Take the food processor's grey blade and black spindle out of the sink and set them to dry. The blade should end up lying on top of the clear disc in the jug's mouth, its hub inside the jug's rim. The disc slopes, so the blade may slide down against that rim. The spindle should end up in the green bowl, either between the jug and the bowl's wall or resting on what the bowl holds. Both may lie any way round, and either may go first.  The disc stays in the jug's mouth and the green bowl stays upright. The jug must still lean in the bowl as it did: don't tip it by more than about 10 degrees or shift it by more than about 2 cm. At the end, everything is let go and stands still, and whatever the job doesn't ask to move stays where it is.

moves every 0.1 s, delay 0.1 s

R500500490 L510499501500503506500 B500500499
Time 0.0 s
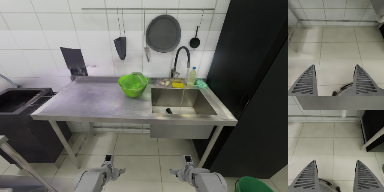C532 R561711348503587549600497499119e547605232 L447711351499589546600503496119e433605235 E500533

R501500480 L520498502499506511500
R502501465 L534496503499510517500
R502501457 L539494505500513522500
R502502449 L549491506502518525500
R503502447 L553488507503521527500
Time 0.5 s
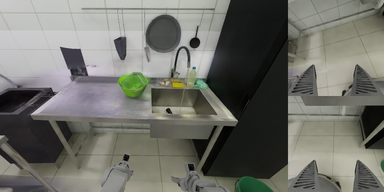C532 R561711334503587549600497499119e547602220 L462709352483586548593531478119e441606241 E500533

R503502445 L553486507506524525500
R503502445 L550483509508526523500
R503502444 L544481508511527520500
R504501445 L540479509512528518500
R503501445 L535479507513530516500
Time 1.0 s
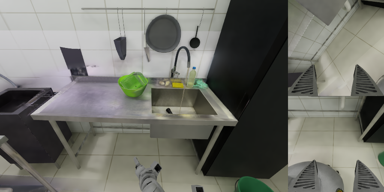C532 R562711306503587549600497500119e548591197 L492699355480566572549571450119e447606252 E500533

R503501445 L532478507514531514500
R503501445 L527477507514531512500
R503500446 L525475508514531512500
R503500451 L521474508515532512500
R503501456 L520474508514532511500
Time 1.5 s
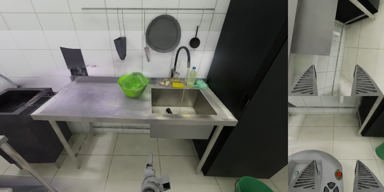C532 R563711283503587550600497500119e548579182 L509688357511546588507588453119e433604258 E500533

R502502465 L516474508513532512500
R502501472 L515472508514532512500
R502500485 L512472509513532513500
R501501493 L511472508512532514500
L509470509512532515500
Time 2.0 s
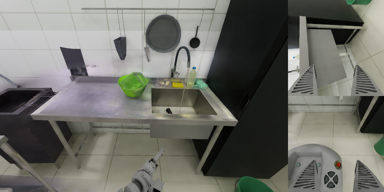C532 R564711271503587549600497500119e548572176 L521674358554533577468593482119e412591273 E500533

L508471508512532516500
L506470509511531518500
L506470508510530519500
L505468508510530520500
L504469508510530521500
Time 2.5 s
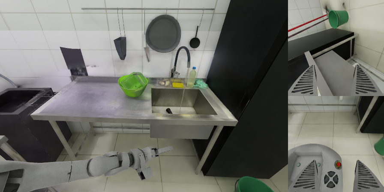C532 R564711270503587549600497500119e548571176 L528661358578543545443579524119e400569292 E500533

L502468509510529522500
L502468508509528523500
L501468508509527524500
L501468508510527525500
L500468507510527525500
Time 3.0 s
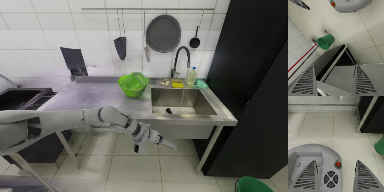C532 R564711270503587549600497499119e548571176 L529647358570570513440548564119e408544311 E500533

L499468507510527525500
L497470508510526524500
L498471506509525522500
L498476505507523517500
L498479504505520513500
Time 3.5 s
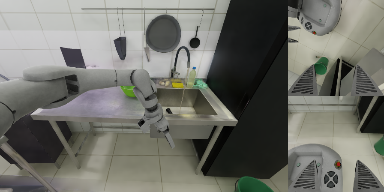C532 R564711270503587549600497499119e548571176 L528635360539592500463515592119e434520323 E500533

L497484503504516510500e538461496
L498487504504513508500e532465494
L503487508504507503500
L503493505
L500499502
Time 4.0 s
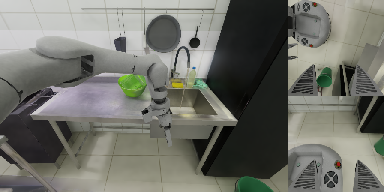C532 R564711270503587549600497499119e548571176 L527630360526597498483507598119e449507322 E500533

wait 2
B505499499
B510498499
B514497499
B519495499
B521494499
B522494499
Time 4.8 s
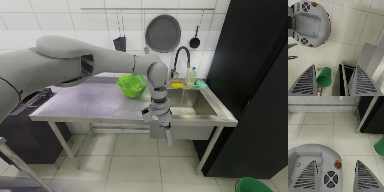C532 R568713264503587549600497500119e552574170 L530632354526597498483506598119e453509315 E500533

B522494499
B522494499
B522494499
B521494499
B522494499
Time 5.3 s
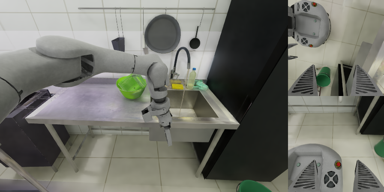C532 R569714269503587549600497500119e554574175 L531632359526597498482506598119e454509320 E500533

B522494499
B522493499
B522493499
B522493499
B522494499
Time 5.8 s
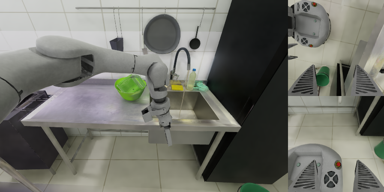C533 R570717268502587549600497501119e556577174 L532635358526597499482506598119e455512318 E500533

B522494499
B522494499
B521494499
B521494499
B521494499
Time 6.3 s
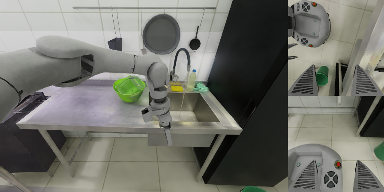C533 R570717266503587549600497500119e555577172 L533636356526597498483506598119e455512318 E500533

B522494499
B522493499
B522493499
B522493498
B522494498
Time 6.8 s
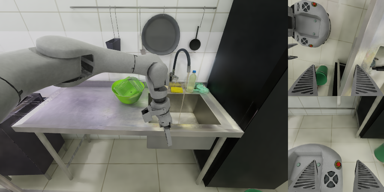C533 R568721267504587549600497498119e552582173 L532640357526597498484506599119e454517320 E500533

B522494499
B522494499
B522494499
B522494499
B522494499
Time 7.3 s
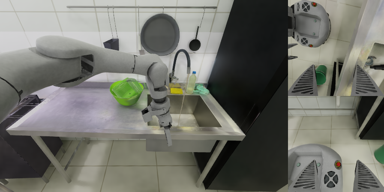C532 R570714266503587549600497500119e555575172 L532633356526597498483506598119e455510317 E500533

B522493499
B522493499
B522493499
B522494499
B522494499
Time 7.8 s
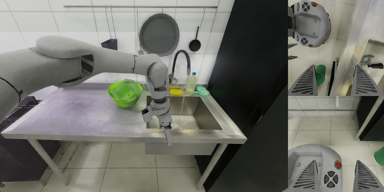C532 R567716267503587549600497499119e551576173 L530635358526597498484506598119e452511320 E500533

B521494499
B521494499
B521494499
B522494498
B522494499
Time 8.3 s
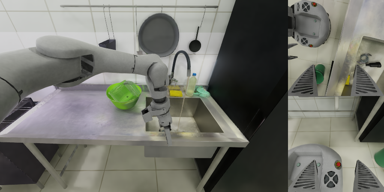C533 R570715268503587549600497500119e555576174 L533634358526597498483506598119e455511319 E500533

B522493499
B522493499
B522493499
B522494499
B522494499
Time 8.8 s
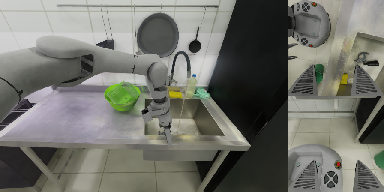C533 R570716268503587549600497499119e554576174 L534634359526597498484506598119e456511321 E500533

B522494499
B522494499
B522494498
B522494498
B522494499
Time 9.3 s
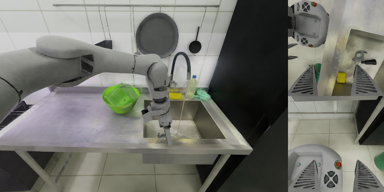C532 R568713269503587549600497499119e553573175 L531632359526597498483506598119e453508321 E500533

B522494499
B522493499
B522493499
B522493499
B522494499
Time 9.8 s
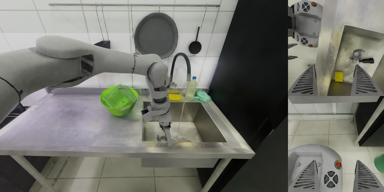C533 R573718269503587549600497500119e558578175 L536636359526597498483506598119e458513321 E500533

B521494499
B521494499
B521494499
B522494499
B522494499
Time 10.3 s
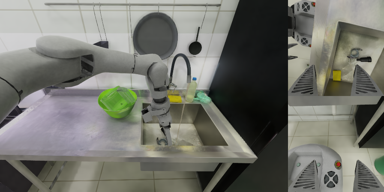C532 R566717269503587549600497500119e551578175 L528636359526597498482506598119e451513320 E500533

B522494499
B522494499
B522493499
B522493499
B522493499
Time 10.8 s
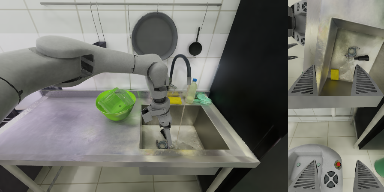C532 R569713267503587549600497499119e552574173 L532632358526597498484506598119e454508320 E500533

B522494498
B522494498
B522494499
B522494499
B522494499
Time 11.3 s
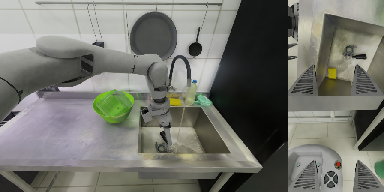C532 R570715268503587549600497499119e554575174 L533634359526597498483506598119e455510320 E500533

B522494499
B522494499
B522494499
B521494499
B521493499
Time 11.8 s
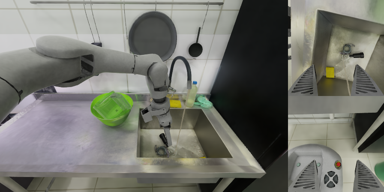C532 R565715272503587549600497499119e550575178 L528633362526597498483506598119e450510323 E500533

B521493499
B522493499
B522494499
B522494499
B522494499
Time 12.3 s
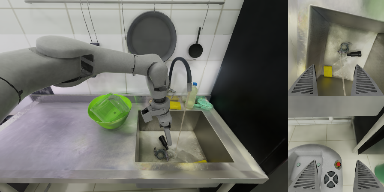C533 R567718272503587549600497499119e551578178 L530637363526597498484506598119e453513324 E500533

B522494499
B522494498
B522494498
B522494499
B522494499
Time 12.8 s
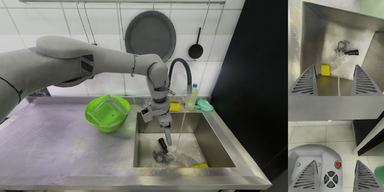C533 R573709269503587549600497500119e557570175 L535628359526597498482506598119e457504320 E500533

B522494499
B522494499
B522493499
B522493499
B522493499
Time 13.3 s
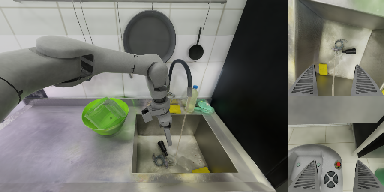C532 R568715267503587549600497499119e552575173 L531634357526597498483506598119e453510319 E500533

B517495499
B512496499
B507497499
hold
hold
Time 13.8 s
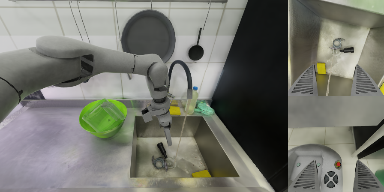C532 R573718267503587549600497500119e558578173 L535636357526597498482506598119e458513318 E500533

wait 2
L499511500
L499522500
L498537500500500499494
L498546500500500498494
L496557499501500498492
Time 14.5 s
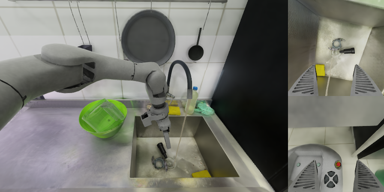C532 R570715266503587549600497501119e556576172 L532644356527596499483506598114e455517317 E500533

L496564499501500497494
L496567497501499497491
L496567497501499498494e506541499
L496564496501499498493e509539497
L499558498502499498500
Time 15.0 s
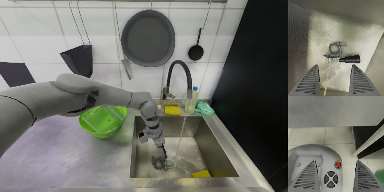C532 R570715266503587549600497501119e556576172 L529675357530595502482504598099e455535318 E500533

L500551497
L500545495
L502535495
L502528495
L502516496
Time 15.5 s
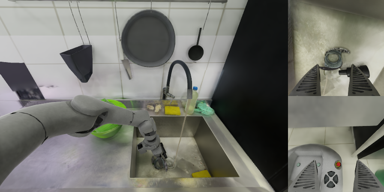C532 R570715266503587549600497501119e556576172 L528696357531595504481502598095e461550315 E500533

L501507496
L501502498
L500502498
L500502498
hold
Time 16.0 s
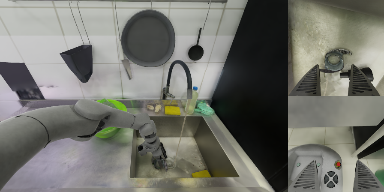C532 R570715266503587549600497501119e556576172 L529699356531595504481502598095e463553314 E500533

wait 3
L498505498
L497511496
L499513497
L502512499
L504512499
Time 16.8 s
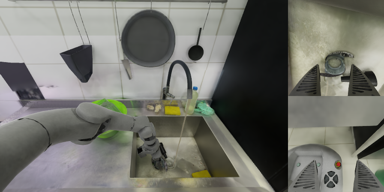C532 R570715266503587549600497501119e556576172 L528703356531595504481502598095e464555313 E500533

L504512499
L503507499500500500495
L502503499500500500495
L500501500500500500491
L500500500500500500491
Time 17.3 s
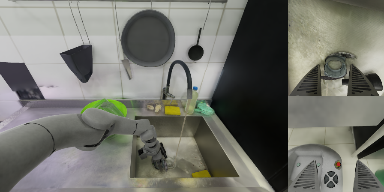C532 R570715266503587549600497501119e556576172 L529707356531595504481502598088e468559311 E500533

L500500500500500500491
L500500500500500500491
L500500500500500500491
L500500500500500500491
L500500500500500500491
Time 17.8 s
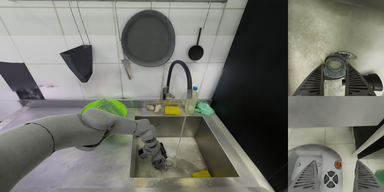C532 R570715266503587549600497501119e556576172 L529707356531595504481502598068e468559311 E500533

L500500500500500500491
L500500500500500500491
L500500500500500500495
L499500501500499500495
L499500501500500500495
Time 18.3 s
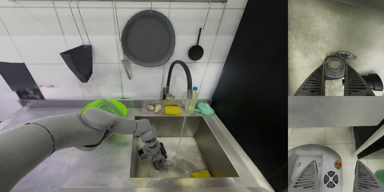C532 R570715266503587549600497501119e556576172 L529707355531595504481502598062e468559311 E500533

L500500501500500500506
hold
hold
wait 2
L500489499
L500477499
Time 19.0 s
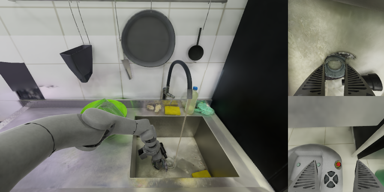C532 R570715266503587549600497501119e556576172 L529706355531595503482503598062e467557311 E500533

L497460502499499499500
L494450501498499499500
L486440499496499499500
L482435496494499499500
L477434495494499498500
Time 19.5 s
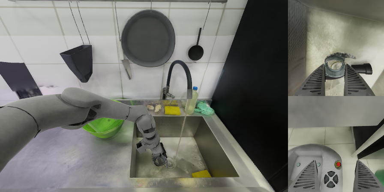C532 R570715266503587549600497501119e556576172 L527685351533594498481509598059e453542317 E500533

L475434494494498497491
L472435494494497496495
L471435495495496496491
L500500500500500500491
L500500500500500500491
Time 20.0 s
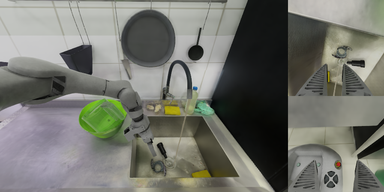C532 R570715266503587549600497501119e556576172 L516657347538592490479519596043e434522317 E500533

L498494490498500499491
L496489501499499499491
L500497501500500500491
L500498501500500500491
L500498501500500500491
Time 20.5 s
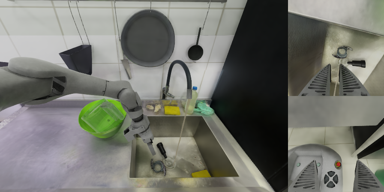C532 R570715266503587549600497501119e556576172 L516657345538592488480521596023e434523317 E500533

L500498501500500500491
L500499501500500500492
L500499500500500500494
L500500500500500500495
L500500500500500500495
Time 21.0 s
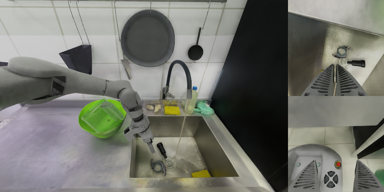C532 R570715266503587549600497501119e556576172 L515656346538592488480521596004e435523317 E500533

hold
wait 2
L503509501502501502514
L506517503503503504513
L510529504504506506534
L512538504505508507525
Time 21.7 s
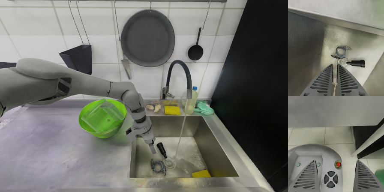C532 R570715266503587549600497501119e556576172 L517661347534593490482517597018e440525317 E500533

L515546503506509508540
L517552504507510509534
L516552503506509507540
L515549501504508504528
L510543498502505502514
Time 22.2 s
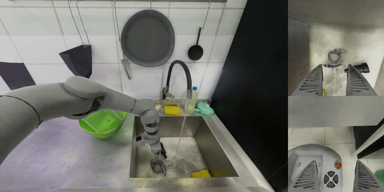C532 R570715266503587549600497501119e556576172 L522684351520598497495505600083e461538317 E500533

L509537496
L506530496
L504524496
L502514496
L502506497
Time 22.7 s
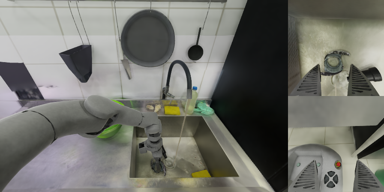C532 R570715266503587549600497501119e556576172 L525699351518598497497503600091e471550313 E500533

L501502499
hold
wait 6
L501506498
L501512497501501500500
L502514496
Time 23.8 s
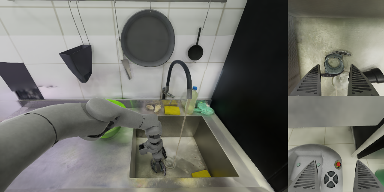C532 R570715266503587549600497501119e556576172 L525701350519598497498503600091e472552312 E500533

L503513499
L503512499
L503513498
L502508499500500500494
L502503498500500500494
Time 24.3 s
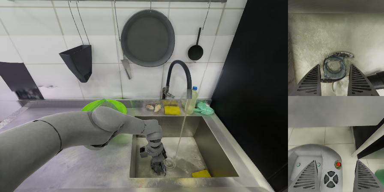C532 R570715266503587549600497501119e556576172 L526707350518598498498502600090e476557309 E500533

L500500499500500500488
L500500500500500500488
L500500501500500500488
L500500501500500500488
L500500500500500500488
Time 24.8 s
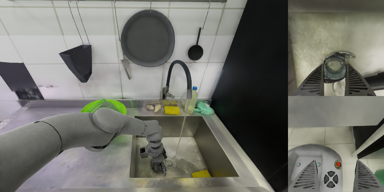C532 R570715266503587549600497501119e556576172 L526708350518598498499502600067e477558308 E500533

L500500500500500500488
L500500500500500500494
L500500500500500500494
L500500500500500500494
L500500500500500500504
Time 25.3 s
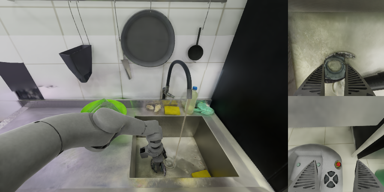C532 R570715266503587549600497501119e556576172 L526708350518598498499502600064e476557309 E500533

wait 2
L499488500
L498477500
L495460503499498499500
L493450502497498499500
L488440501495496497500
L485434498493495495500
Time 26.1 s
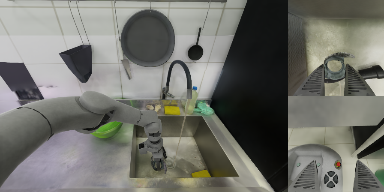C532 R570715266503587549600497501119e556576172 L525692346521598493498507600064e466544315 E500533

L479432498492494495500
L477432498492493494500
L476433498493492493500
L474434498494491493500
L472435498494490494500
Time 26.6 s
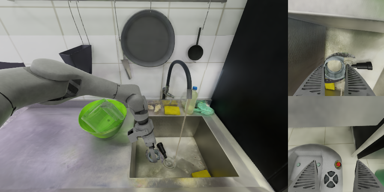C532 R570715266503587549600497501119e556576172 L516660342532593482489523597064e442523317 E500533

L471435499494490494500
L469436500495488494500
L467437501496487494500
L463440503496486494500
L461441504496484494500
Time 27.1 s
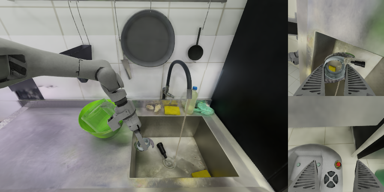C532 R570715266503587549600497501119e556576172 L500630340545587480474534590064e417507307 E500533

L457445506497483495500
L454447507498483495500
L452450510499483496500
L451453513500482497500
L449457517501482497500
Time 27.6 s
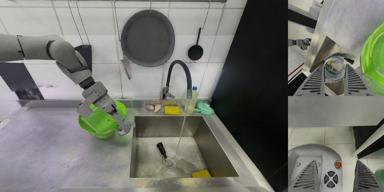C532 R570715266503587549600497501119e556576172 L477605344556582491452541577064e397500287 E500533

L448460520501482497500
L445467526502482499500
L444471529503482500500
L445480534502482500500
L447486539502482500500e502491497
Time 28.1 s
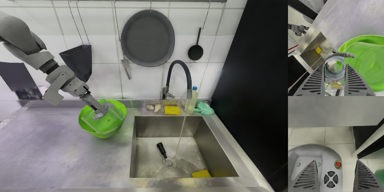C532 R570715266503587549600497501119e556576172 L449589356557581511431540560064e389499273 E500533

L452498541501484500500e509490510
L459499547501485500500
L469507539499488499500
L476515531497490499500
L483515524497493499500
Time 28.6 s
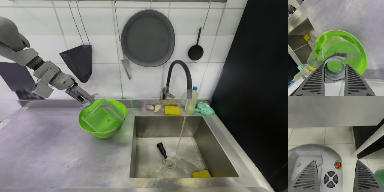C532 R570715266503587549600497501119e556576172 L425592378552582526417541538064e394497280 E500533

L488512518497495499500
L494507509499497500500
L498503503
L502499501e504496502
L502498501e504495502
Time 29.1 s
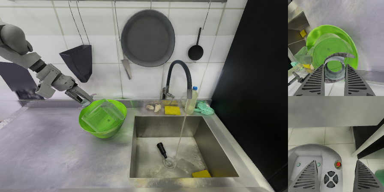C532 R570715266503587549600497501119e556576172 L421596381551582526415542532064e398498287 E500533

L501492505
L502494503
hold
hold
hold
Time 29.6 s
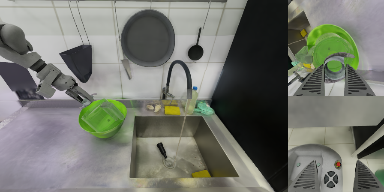C532 R570715266503587549600497501119e556576172 L422595382551582527415542533064e399497287 E500533

hold
hold
hold
hold
L504509498
L508519495
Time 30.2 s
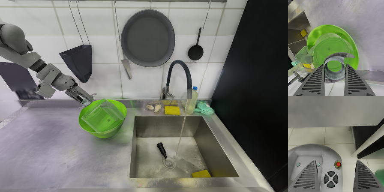C532 R570715266503587549600497501119e556576172 L422595382551582527415542533064e398497287 E500533

L509522494
L508520495
L508515497
L507513498
L507512500
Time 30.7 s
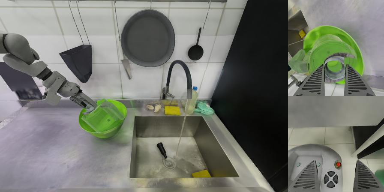C532 R570715266503587549600497501119e556576172 L426604380551582527415542533064e396500286 E500533

L507512500e503501505
L505508499499500499514e504499504
L502500502500501500514
L502498502501501500510
hold
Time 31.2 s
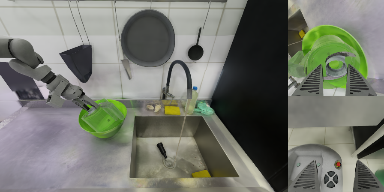C532 R570715266503587549600497501119e556576172 L428607380551582526416543533077e397501287 E500533

hold
hold
hold
hold
hold
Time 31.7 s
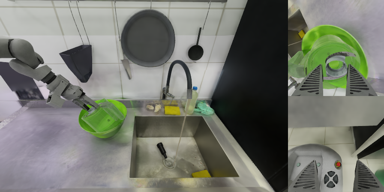C532 R570715266503587549600497501119e556576172 L428607380551582526416542533077e397500287 E500533

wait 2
L494490499
L487480498
L488470493
L491465489
L514469480
L535475471
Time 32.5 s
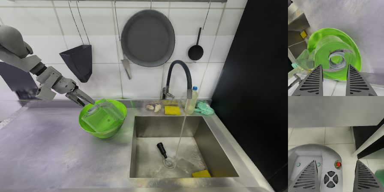C532 R570715266503587549600497501119e556576172 L425596377551582527415542533077e395496282 E500533

L549482465499499499500
L552489463498498500500
L554500462496497500500e496491481
L555507464494496499500e501488489
L555510475496496500500
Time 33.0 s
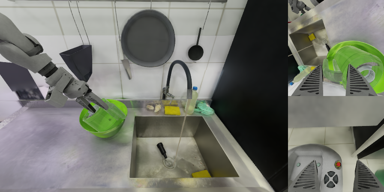C532 R570715266503587549600497501119e556576172 L450593359550583524414544527077e390494271 E500533

L555521478495497500500
L554532481494496500500
L552540484494495501500
L549547488495494502495
L547551492496493503495
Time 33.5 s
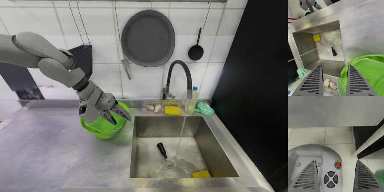C532 R570715266503587549600497501119e556576172 L477605352548585522413546516076e396491278 E500533

L544554498497493504500
L541557501497493504500
L538560504498493505500e537528549
L536562506499493505500e540535547
L534565506499492504500
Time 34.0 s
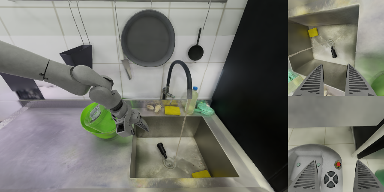C532 R570715266503587549600497501119e556576172 L500633357539588529408540502072e415500301 E500533

L533563510500493504500
L532563512500493504500
L531563513501493503500
L531563513502493503500e545557518
L531562514502492502500e545560511
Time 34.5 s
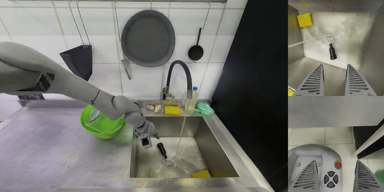C532 R570715266503587549600497501119e556576172 L515658367530588536407535492072e435519316 E500533

L529561512503492502500
L529558512504493502500
L527550510503494501500
L523543507502495500500
L517534504
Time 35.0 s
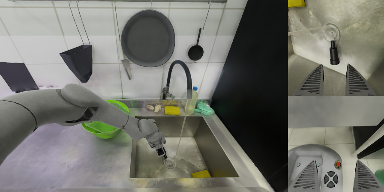C532 R570715266503587549600497501119e556576172 L527684377522586546407533482072e457544317 E500533

L513528502
L508516499
L505507496
L503502497
L502502498
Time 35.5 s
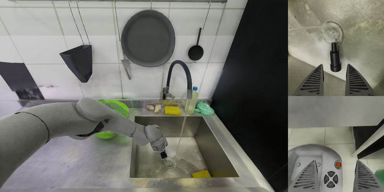C532 R570715266503587549600497501119e556576172 L530692379521586547408534481072e465553314 E500533

L502502498
L502501498
L502501498
hold
hold
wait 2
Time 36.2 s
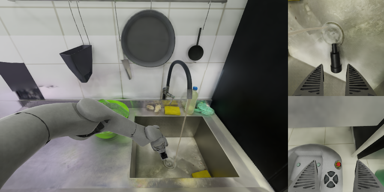C532 R570715266503587549600497501119e556576172 L531692378522586547408534481072e466554313 E500533

L502508502
L505517503
L506521501500501500500
L506520500
L504518501
L503515502
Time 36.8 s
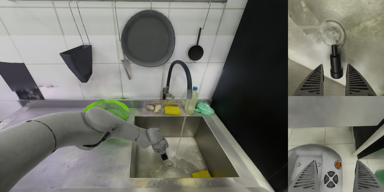C532 R570715266503587549600497501119e556576172 L533700380522585547408534481072e471559310 E500533

L503514502
L503514503
L502509500500501500495
L501504498500501500495
L500500500500500500491 B500500500
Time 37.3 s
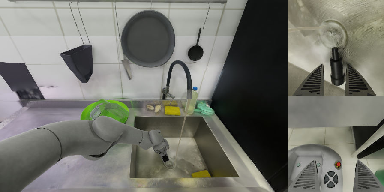C532 R573718267503587549600497500119e558578173 L538706383523585547408535483068e479566307 E500533

L500500500500500500491
L496499506501499500491
L496500505500499500491
L499501500500500500491
L499501500500500500491
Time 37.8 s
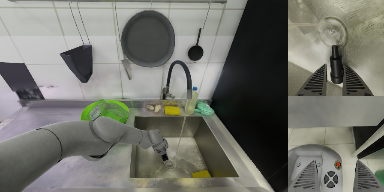C532 R573718267503587549600497500119e558578173 L538706383523585547408535483049e479566307 E500533

L499501501500500500491
L498500502500500501491
L499501500500500501491
L499501499500500500491
L499501500500500500495
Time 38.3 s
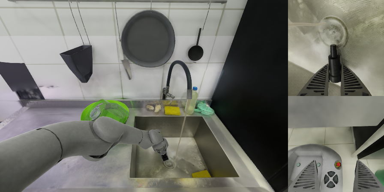C532 R573718267503587549600497500119e558578173 L538706384523585547408535483036e479566307 E500533

L499501500500500500495
L499501500500500500495
L499501500500500500506
L500501500500500500514
L500501500500500500513
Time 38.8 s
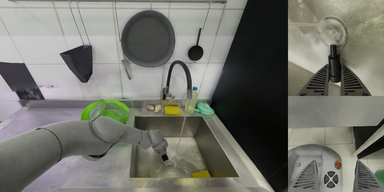C532 R573718267503587549600497500119e558578173 L538706384523585547408535483038e479566307 E500533

L500501500500500500508
hold
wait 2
L502501499501502503500
L503501497502505506500
L505502495502505507500
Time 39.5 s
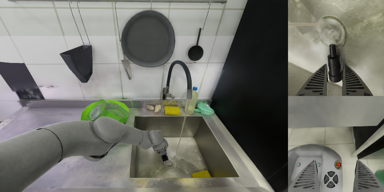C532 R573718267503587549600497500119e558578173 L538706384522585548407532485047e480566306 E500533

L506503495502504506500
L505503496501502503495
L503502497500501500495
L500501499499500500489
L500501500500500500489
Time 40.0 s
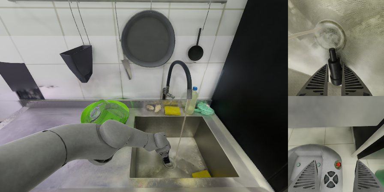C532 R573718267503587549600497500119e558578173 L539707382519585549404527490040e484567304 E500533

L500500501500500500489
L501500500500500500495
L500500501500500500495
L500500501500500500495
L500500501500500500505
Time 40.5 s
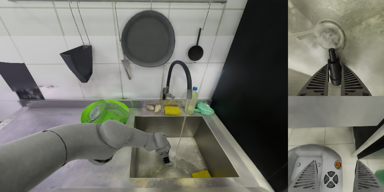C532 R573718267503587549600497500119e558578173 L540706382519585549404527490038e483566305 E500533

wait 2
L498489498
L496478495
L491466499
L488461502499498501500
L482454508499497503500
L478448512499496504500
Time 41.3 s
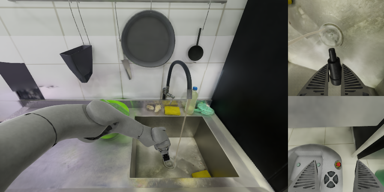C532 R573718267503587549600497500119e558578173 L536693379517586548404525490038e474554313 E500533

L476445515499496504500e473459515
L476444515499496504500e474460512
L474446513499495504500
L475446512499495503500
L475445513500495503500
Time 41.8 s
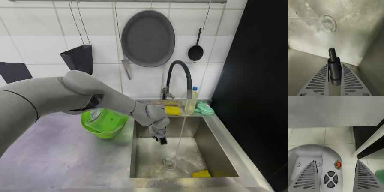C532 R573718267503587549600497500119e558578173 L525667384507588546403517482038e463533319 E500533

L475445512501494503500
L476445512501494503500
L475445513501493503500
L475445513502493502500
L475446513503493501500
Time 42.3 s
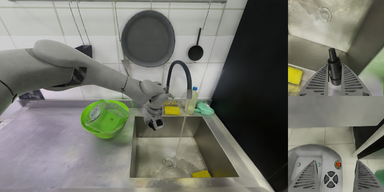C532 R573718267503587549600497500119e558578173 L512640389497588547405512472038e454515318 E500533

L473447515503493501500
L472448516504492501500
L470450517504492501500
L467452518504491500500
L460458517503489500500e492470486
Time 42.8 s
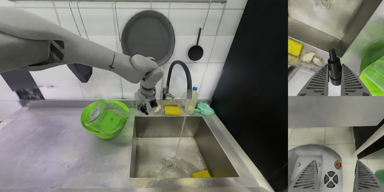C532 R573718267503587549600497500119e558578173 L496612398488584552409512459038e446500313 E500533

L455464514502487501500e496471486
L452467516502485502500
L447476511500483503500
L448486505498484503500
L454490503497485502500e508490496
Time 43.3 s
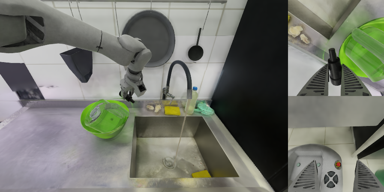C532 R573718267503587549600497500119e558578173 L473600402473583548421509440038e443491309 E500533

L464494502497488502500e514490496
L477490505500492502500
L489496502500496501500
L496500500
hold
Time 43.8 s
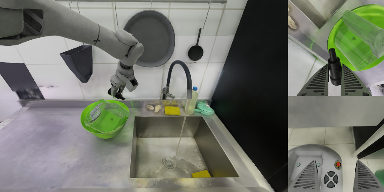C532 R573718267503587549600497500119e558578173 L459597403463583541431505428038e446489308 E500533

L500502498
L500502498
L500502498
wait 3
L497510502500497500500
L495519504500494500500
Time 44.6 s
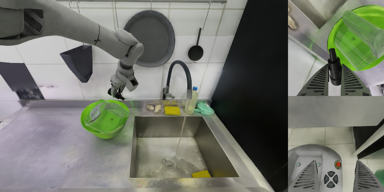C532 R573718267503587549600497500119e558578173 L459597403463584540432505427038e446489308 E500533

L493527506499493500500
L493529507499493500500e524515510
L494525505499495500500e523510506
L500514508501498500500
L500512505
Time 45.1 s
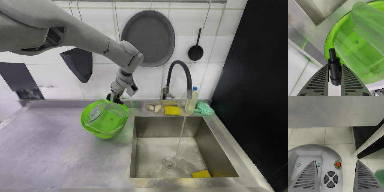C532 R573718267503587549600497500119e558578173 L455608405459584535440504420038e454495312 E500533

L499514503
L498513504e510504502
L498513504e512504502
L502504505501500500514
L503501503501500500508
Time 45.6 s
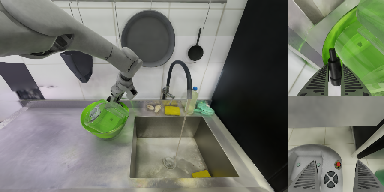C532 R573718267503587549600497500119e558578173 L453614406458584534441504419040e457498313 E500533

L501501502
L501502501
L501502501
L501502501
L501501501
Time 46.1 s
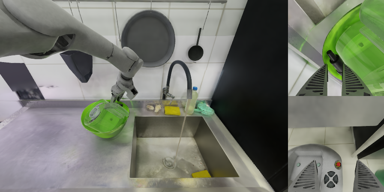C532 R573718267503587549600497500119e558578173 L454614406458584535441504419045e458498313 E500533

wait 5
L502491499
L504482497
L505473497
L505469497
L504464497501497498505e506478488
L502460497501495497505e508477486
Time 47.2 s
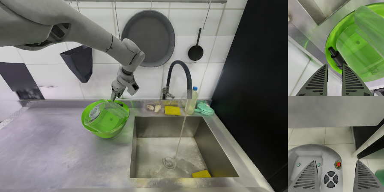C532 R573718267503587549600497500119e558578173 L456605404458584534442504419046e458492310 E500533

L503455499503494498508
L503456494503492498506
L507463482503489496509
L511468472503487495507
L512475466504486494510e504471476
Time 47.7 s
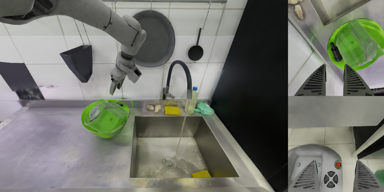C532 R573718267503587549600497500119e558578173 L459587398459586531455511411058e459482303 E500533

L512480462504486494507e505472474
L510483466504487496507
L510490468504488495505
L507502471504488495500
L503509472503488495500
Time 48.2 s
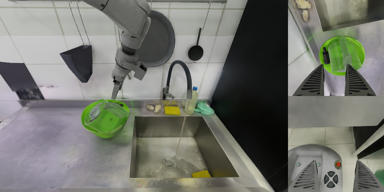C532 R573718267503587549600497500119e558578173 L465583379462589526479519404069e459471294 E500533

L501512477502490496500
L500512482502492497500
L500508490501496499500
L499502497e502499499
hold
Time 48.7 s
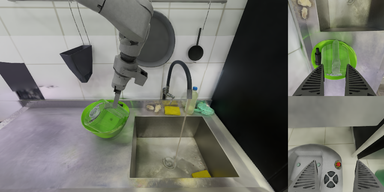C532 R573718267503587549600497500119e558578173 L466588369463590524493523403069e455471293 E500533

L500498502
L500498501
hold
hold
hold
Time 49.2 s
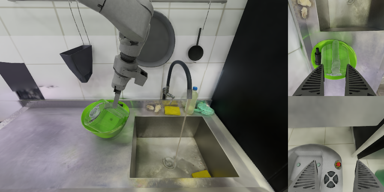C532 R573718267503587549600497500119e558578173 L466587370463590524493523403069e456470293 E500533

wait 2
L498508501500500500495
L495517503500500500495
L493521502499500500493
L492521501
L493518502
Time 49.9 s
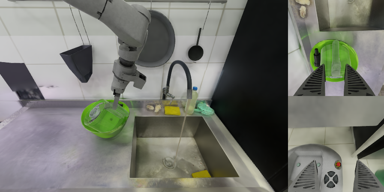C532 R573718267503587549600497500119e558578173 L464592371463590525492524403061e455472295 E500533

L493516502
L494515502e504504504
L494515502e505504504
L499507504501500500494
L500503502501500500494
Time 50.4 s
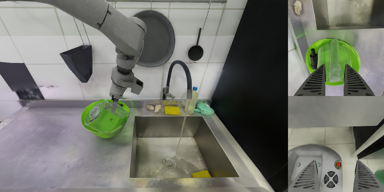C532 R573718267503587549600497500119e558578173 L462599372463590524493523403058e455475297 E500533

L499502501500500500488
L500501500499500500488
L500501500499499500488
L499501501500500500488
L499501500500500500488
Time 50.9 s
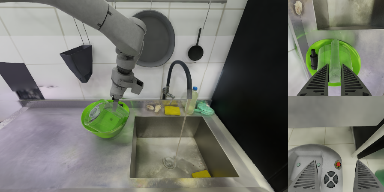C532 R573718267503587549600497500119e558578173 L462600372464590524493523403036e455475298 E500533

L499501500500500501488
L499501501500500501494
L499501501500500500494
L499501500500500500494
L499501500500500500504
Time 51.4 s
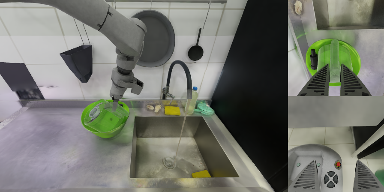C532 R573718267503587549600497500119e558578173 L462600372463590524493523403035e455475298 E500533

L500501500
hold
L499500500
L499500500499502500500
L497500500498504500500
L496499499497506500500
L496499498497507500500
L496499498497507500500
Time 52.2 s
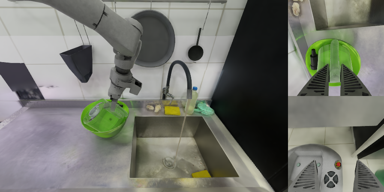C532 R573718267503587549600497500119e558578173 L460600372465590524487521403035e453474297 E500533

L495498498496507500500
L495498498496508500500
L495498499497508500500
L495498499497508500500
L496497499497507500500
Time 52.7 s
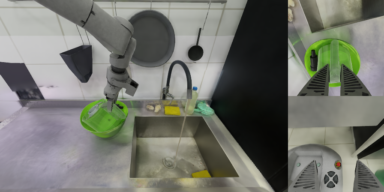C532 R573718267503587549600497500119e558578173 L458600372467592524474515405035e450472295 E500533

L497497499497507500500
L498498499497505500500
L498499499498504500500
hold
hold
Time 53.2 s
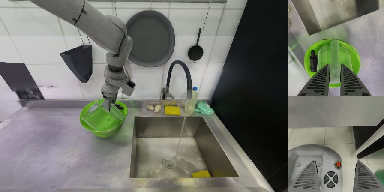C532 R573718267503587549600497500119e558578173 L456599372469592523465512407035e447472294 E500533

hold
hold
hold
hold
hold
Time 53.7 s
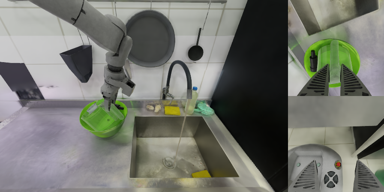C532 R573718267503587549600497500119e558578173 L456599371470592523464511407035e447471294 E500533

hold
L500499501500500500524
L500500501500500500524
L501500501500500500514
hold
hold
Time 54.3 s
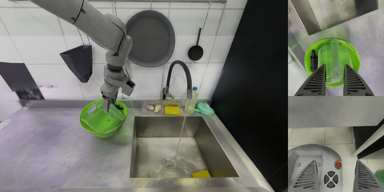C532 R573718267503587549600497500119e558578173 L456599371469592523464511407057e447471293 E500533

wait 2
L503491498500500500505
L506482496500500500505
L509475495500500499508
L511474493500500499506
L514471492500500500508
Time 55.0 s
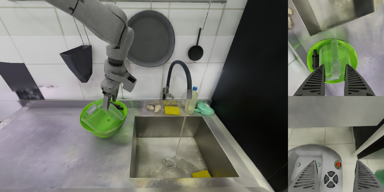C532 R573718267503587549600497500119e558578173 L458592370470592523464511407065e448468290 E500533

L516469490500500500506
L514474491501499500507
L512479493
L506488495
L502495499
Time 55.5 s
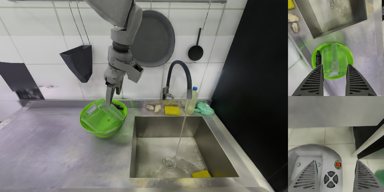C532 R573718267503587549600497500119e558578173 L465580366469592523464511407074e450463284 E500533

L500499499
hold
hold
hold
hold
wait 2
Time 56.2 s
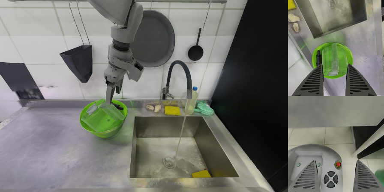C532 R573718267503587549600497500119e558578173 L465579365469592523465512407075e451463283 E500533

hold
hold
hold
hold
hold
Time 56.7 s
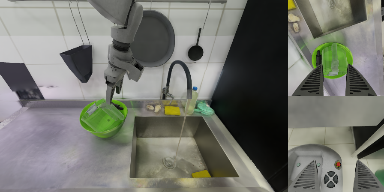C532 R573718267503587549600497500119e558578173 L465579365469592523465512407075e451463283 E500533

hold
hold
hold
hold
hold
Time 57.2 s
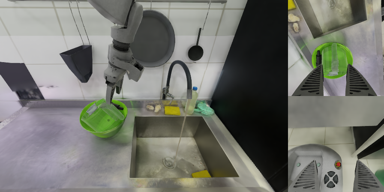C532 R573718267503587549600497500119e558578173 L465579365469592523465512407075e451463283 E500533

done
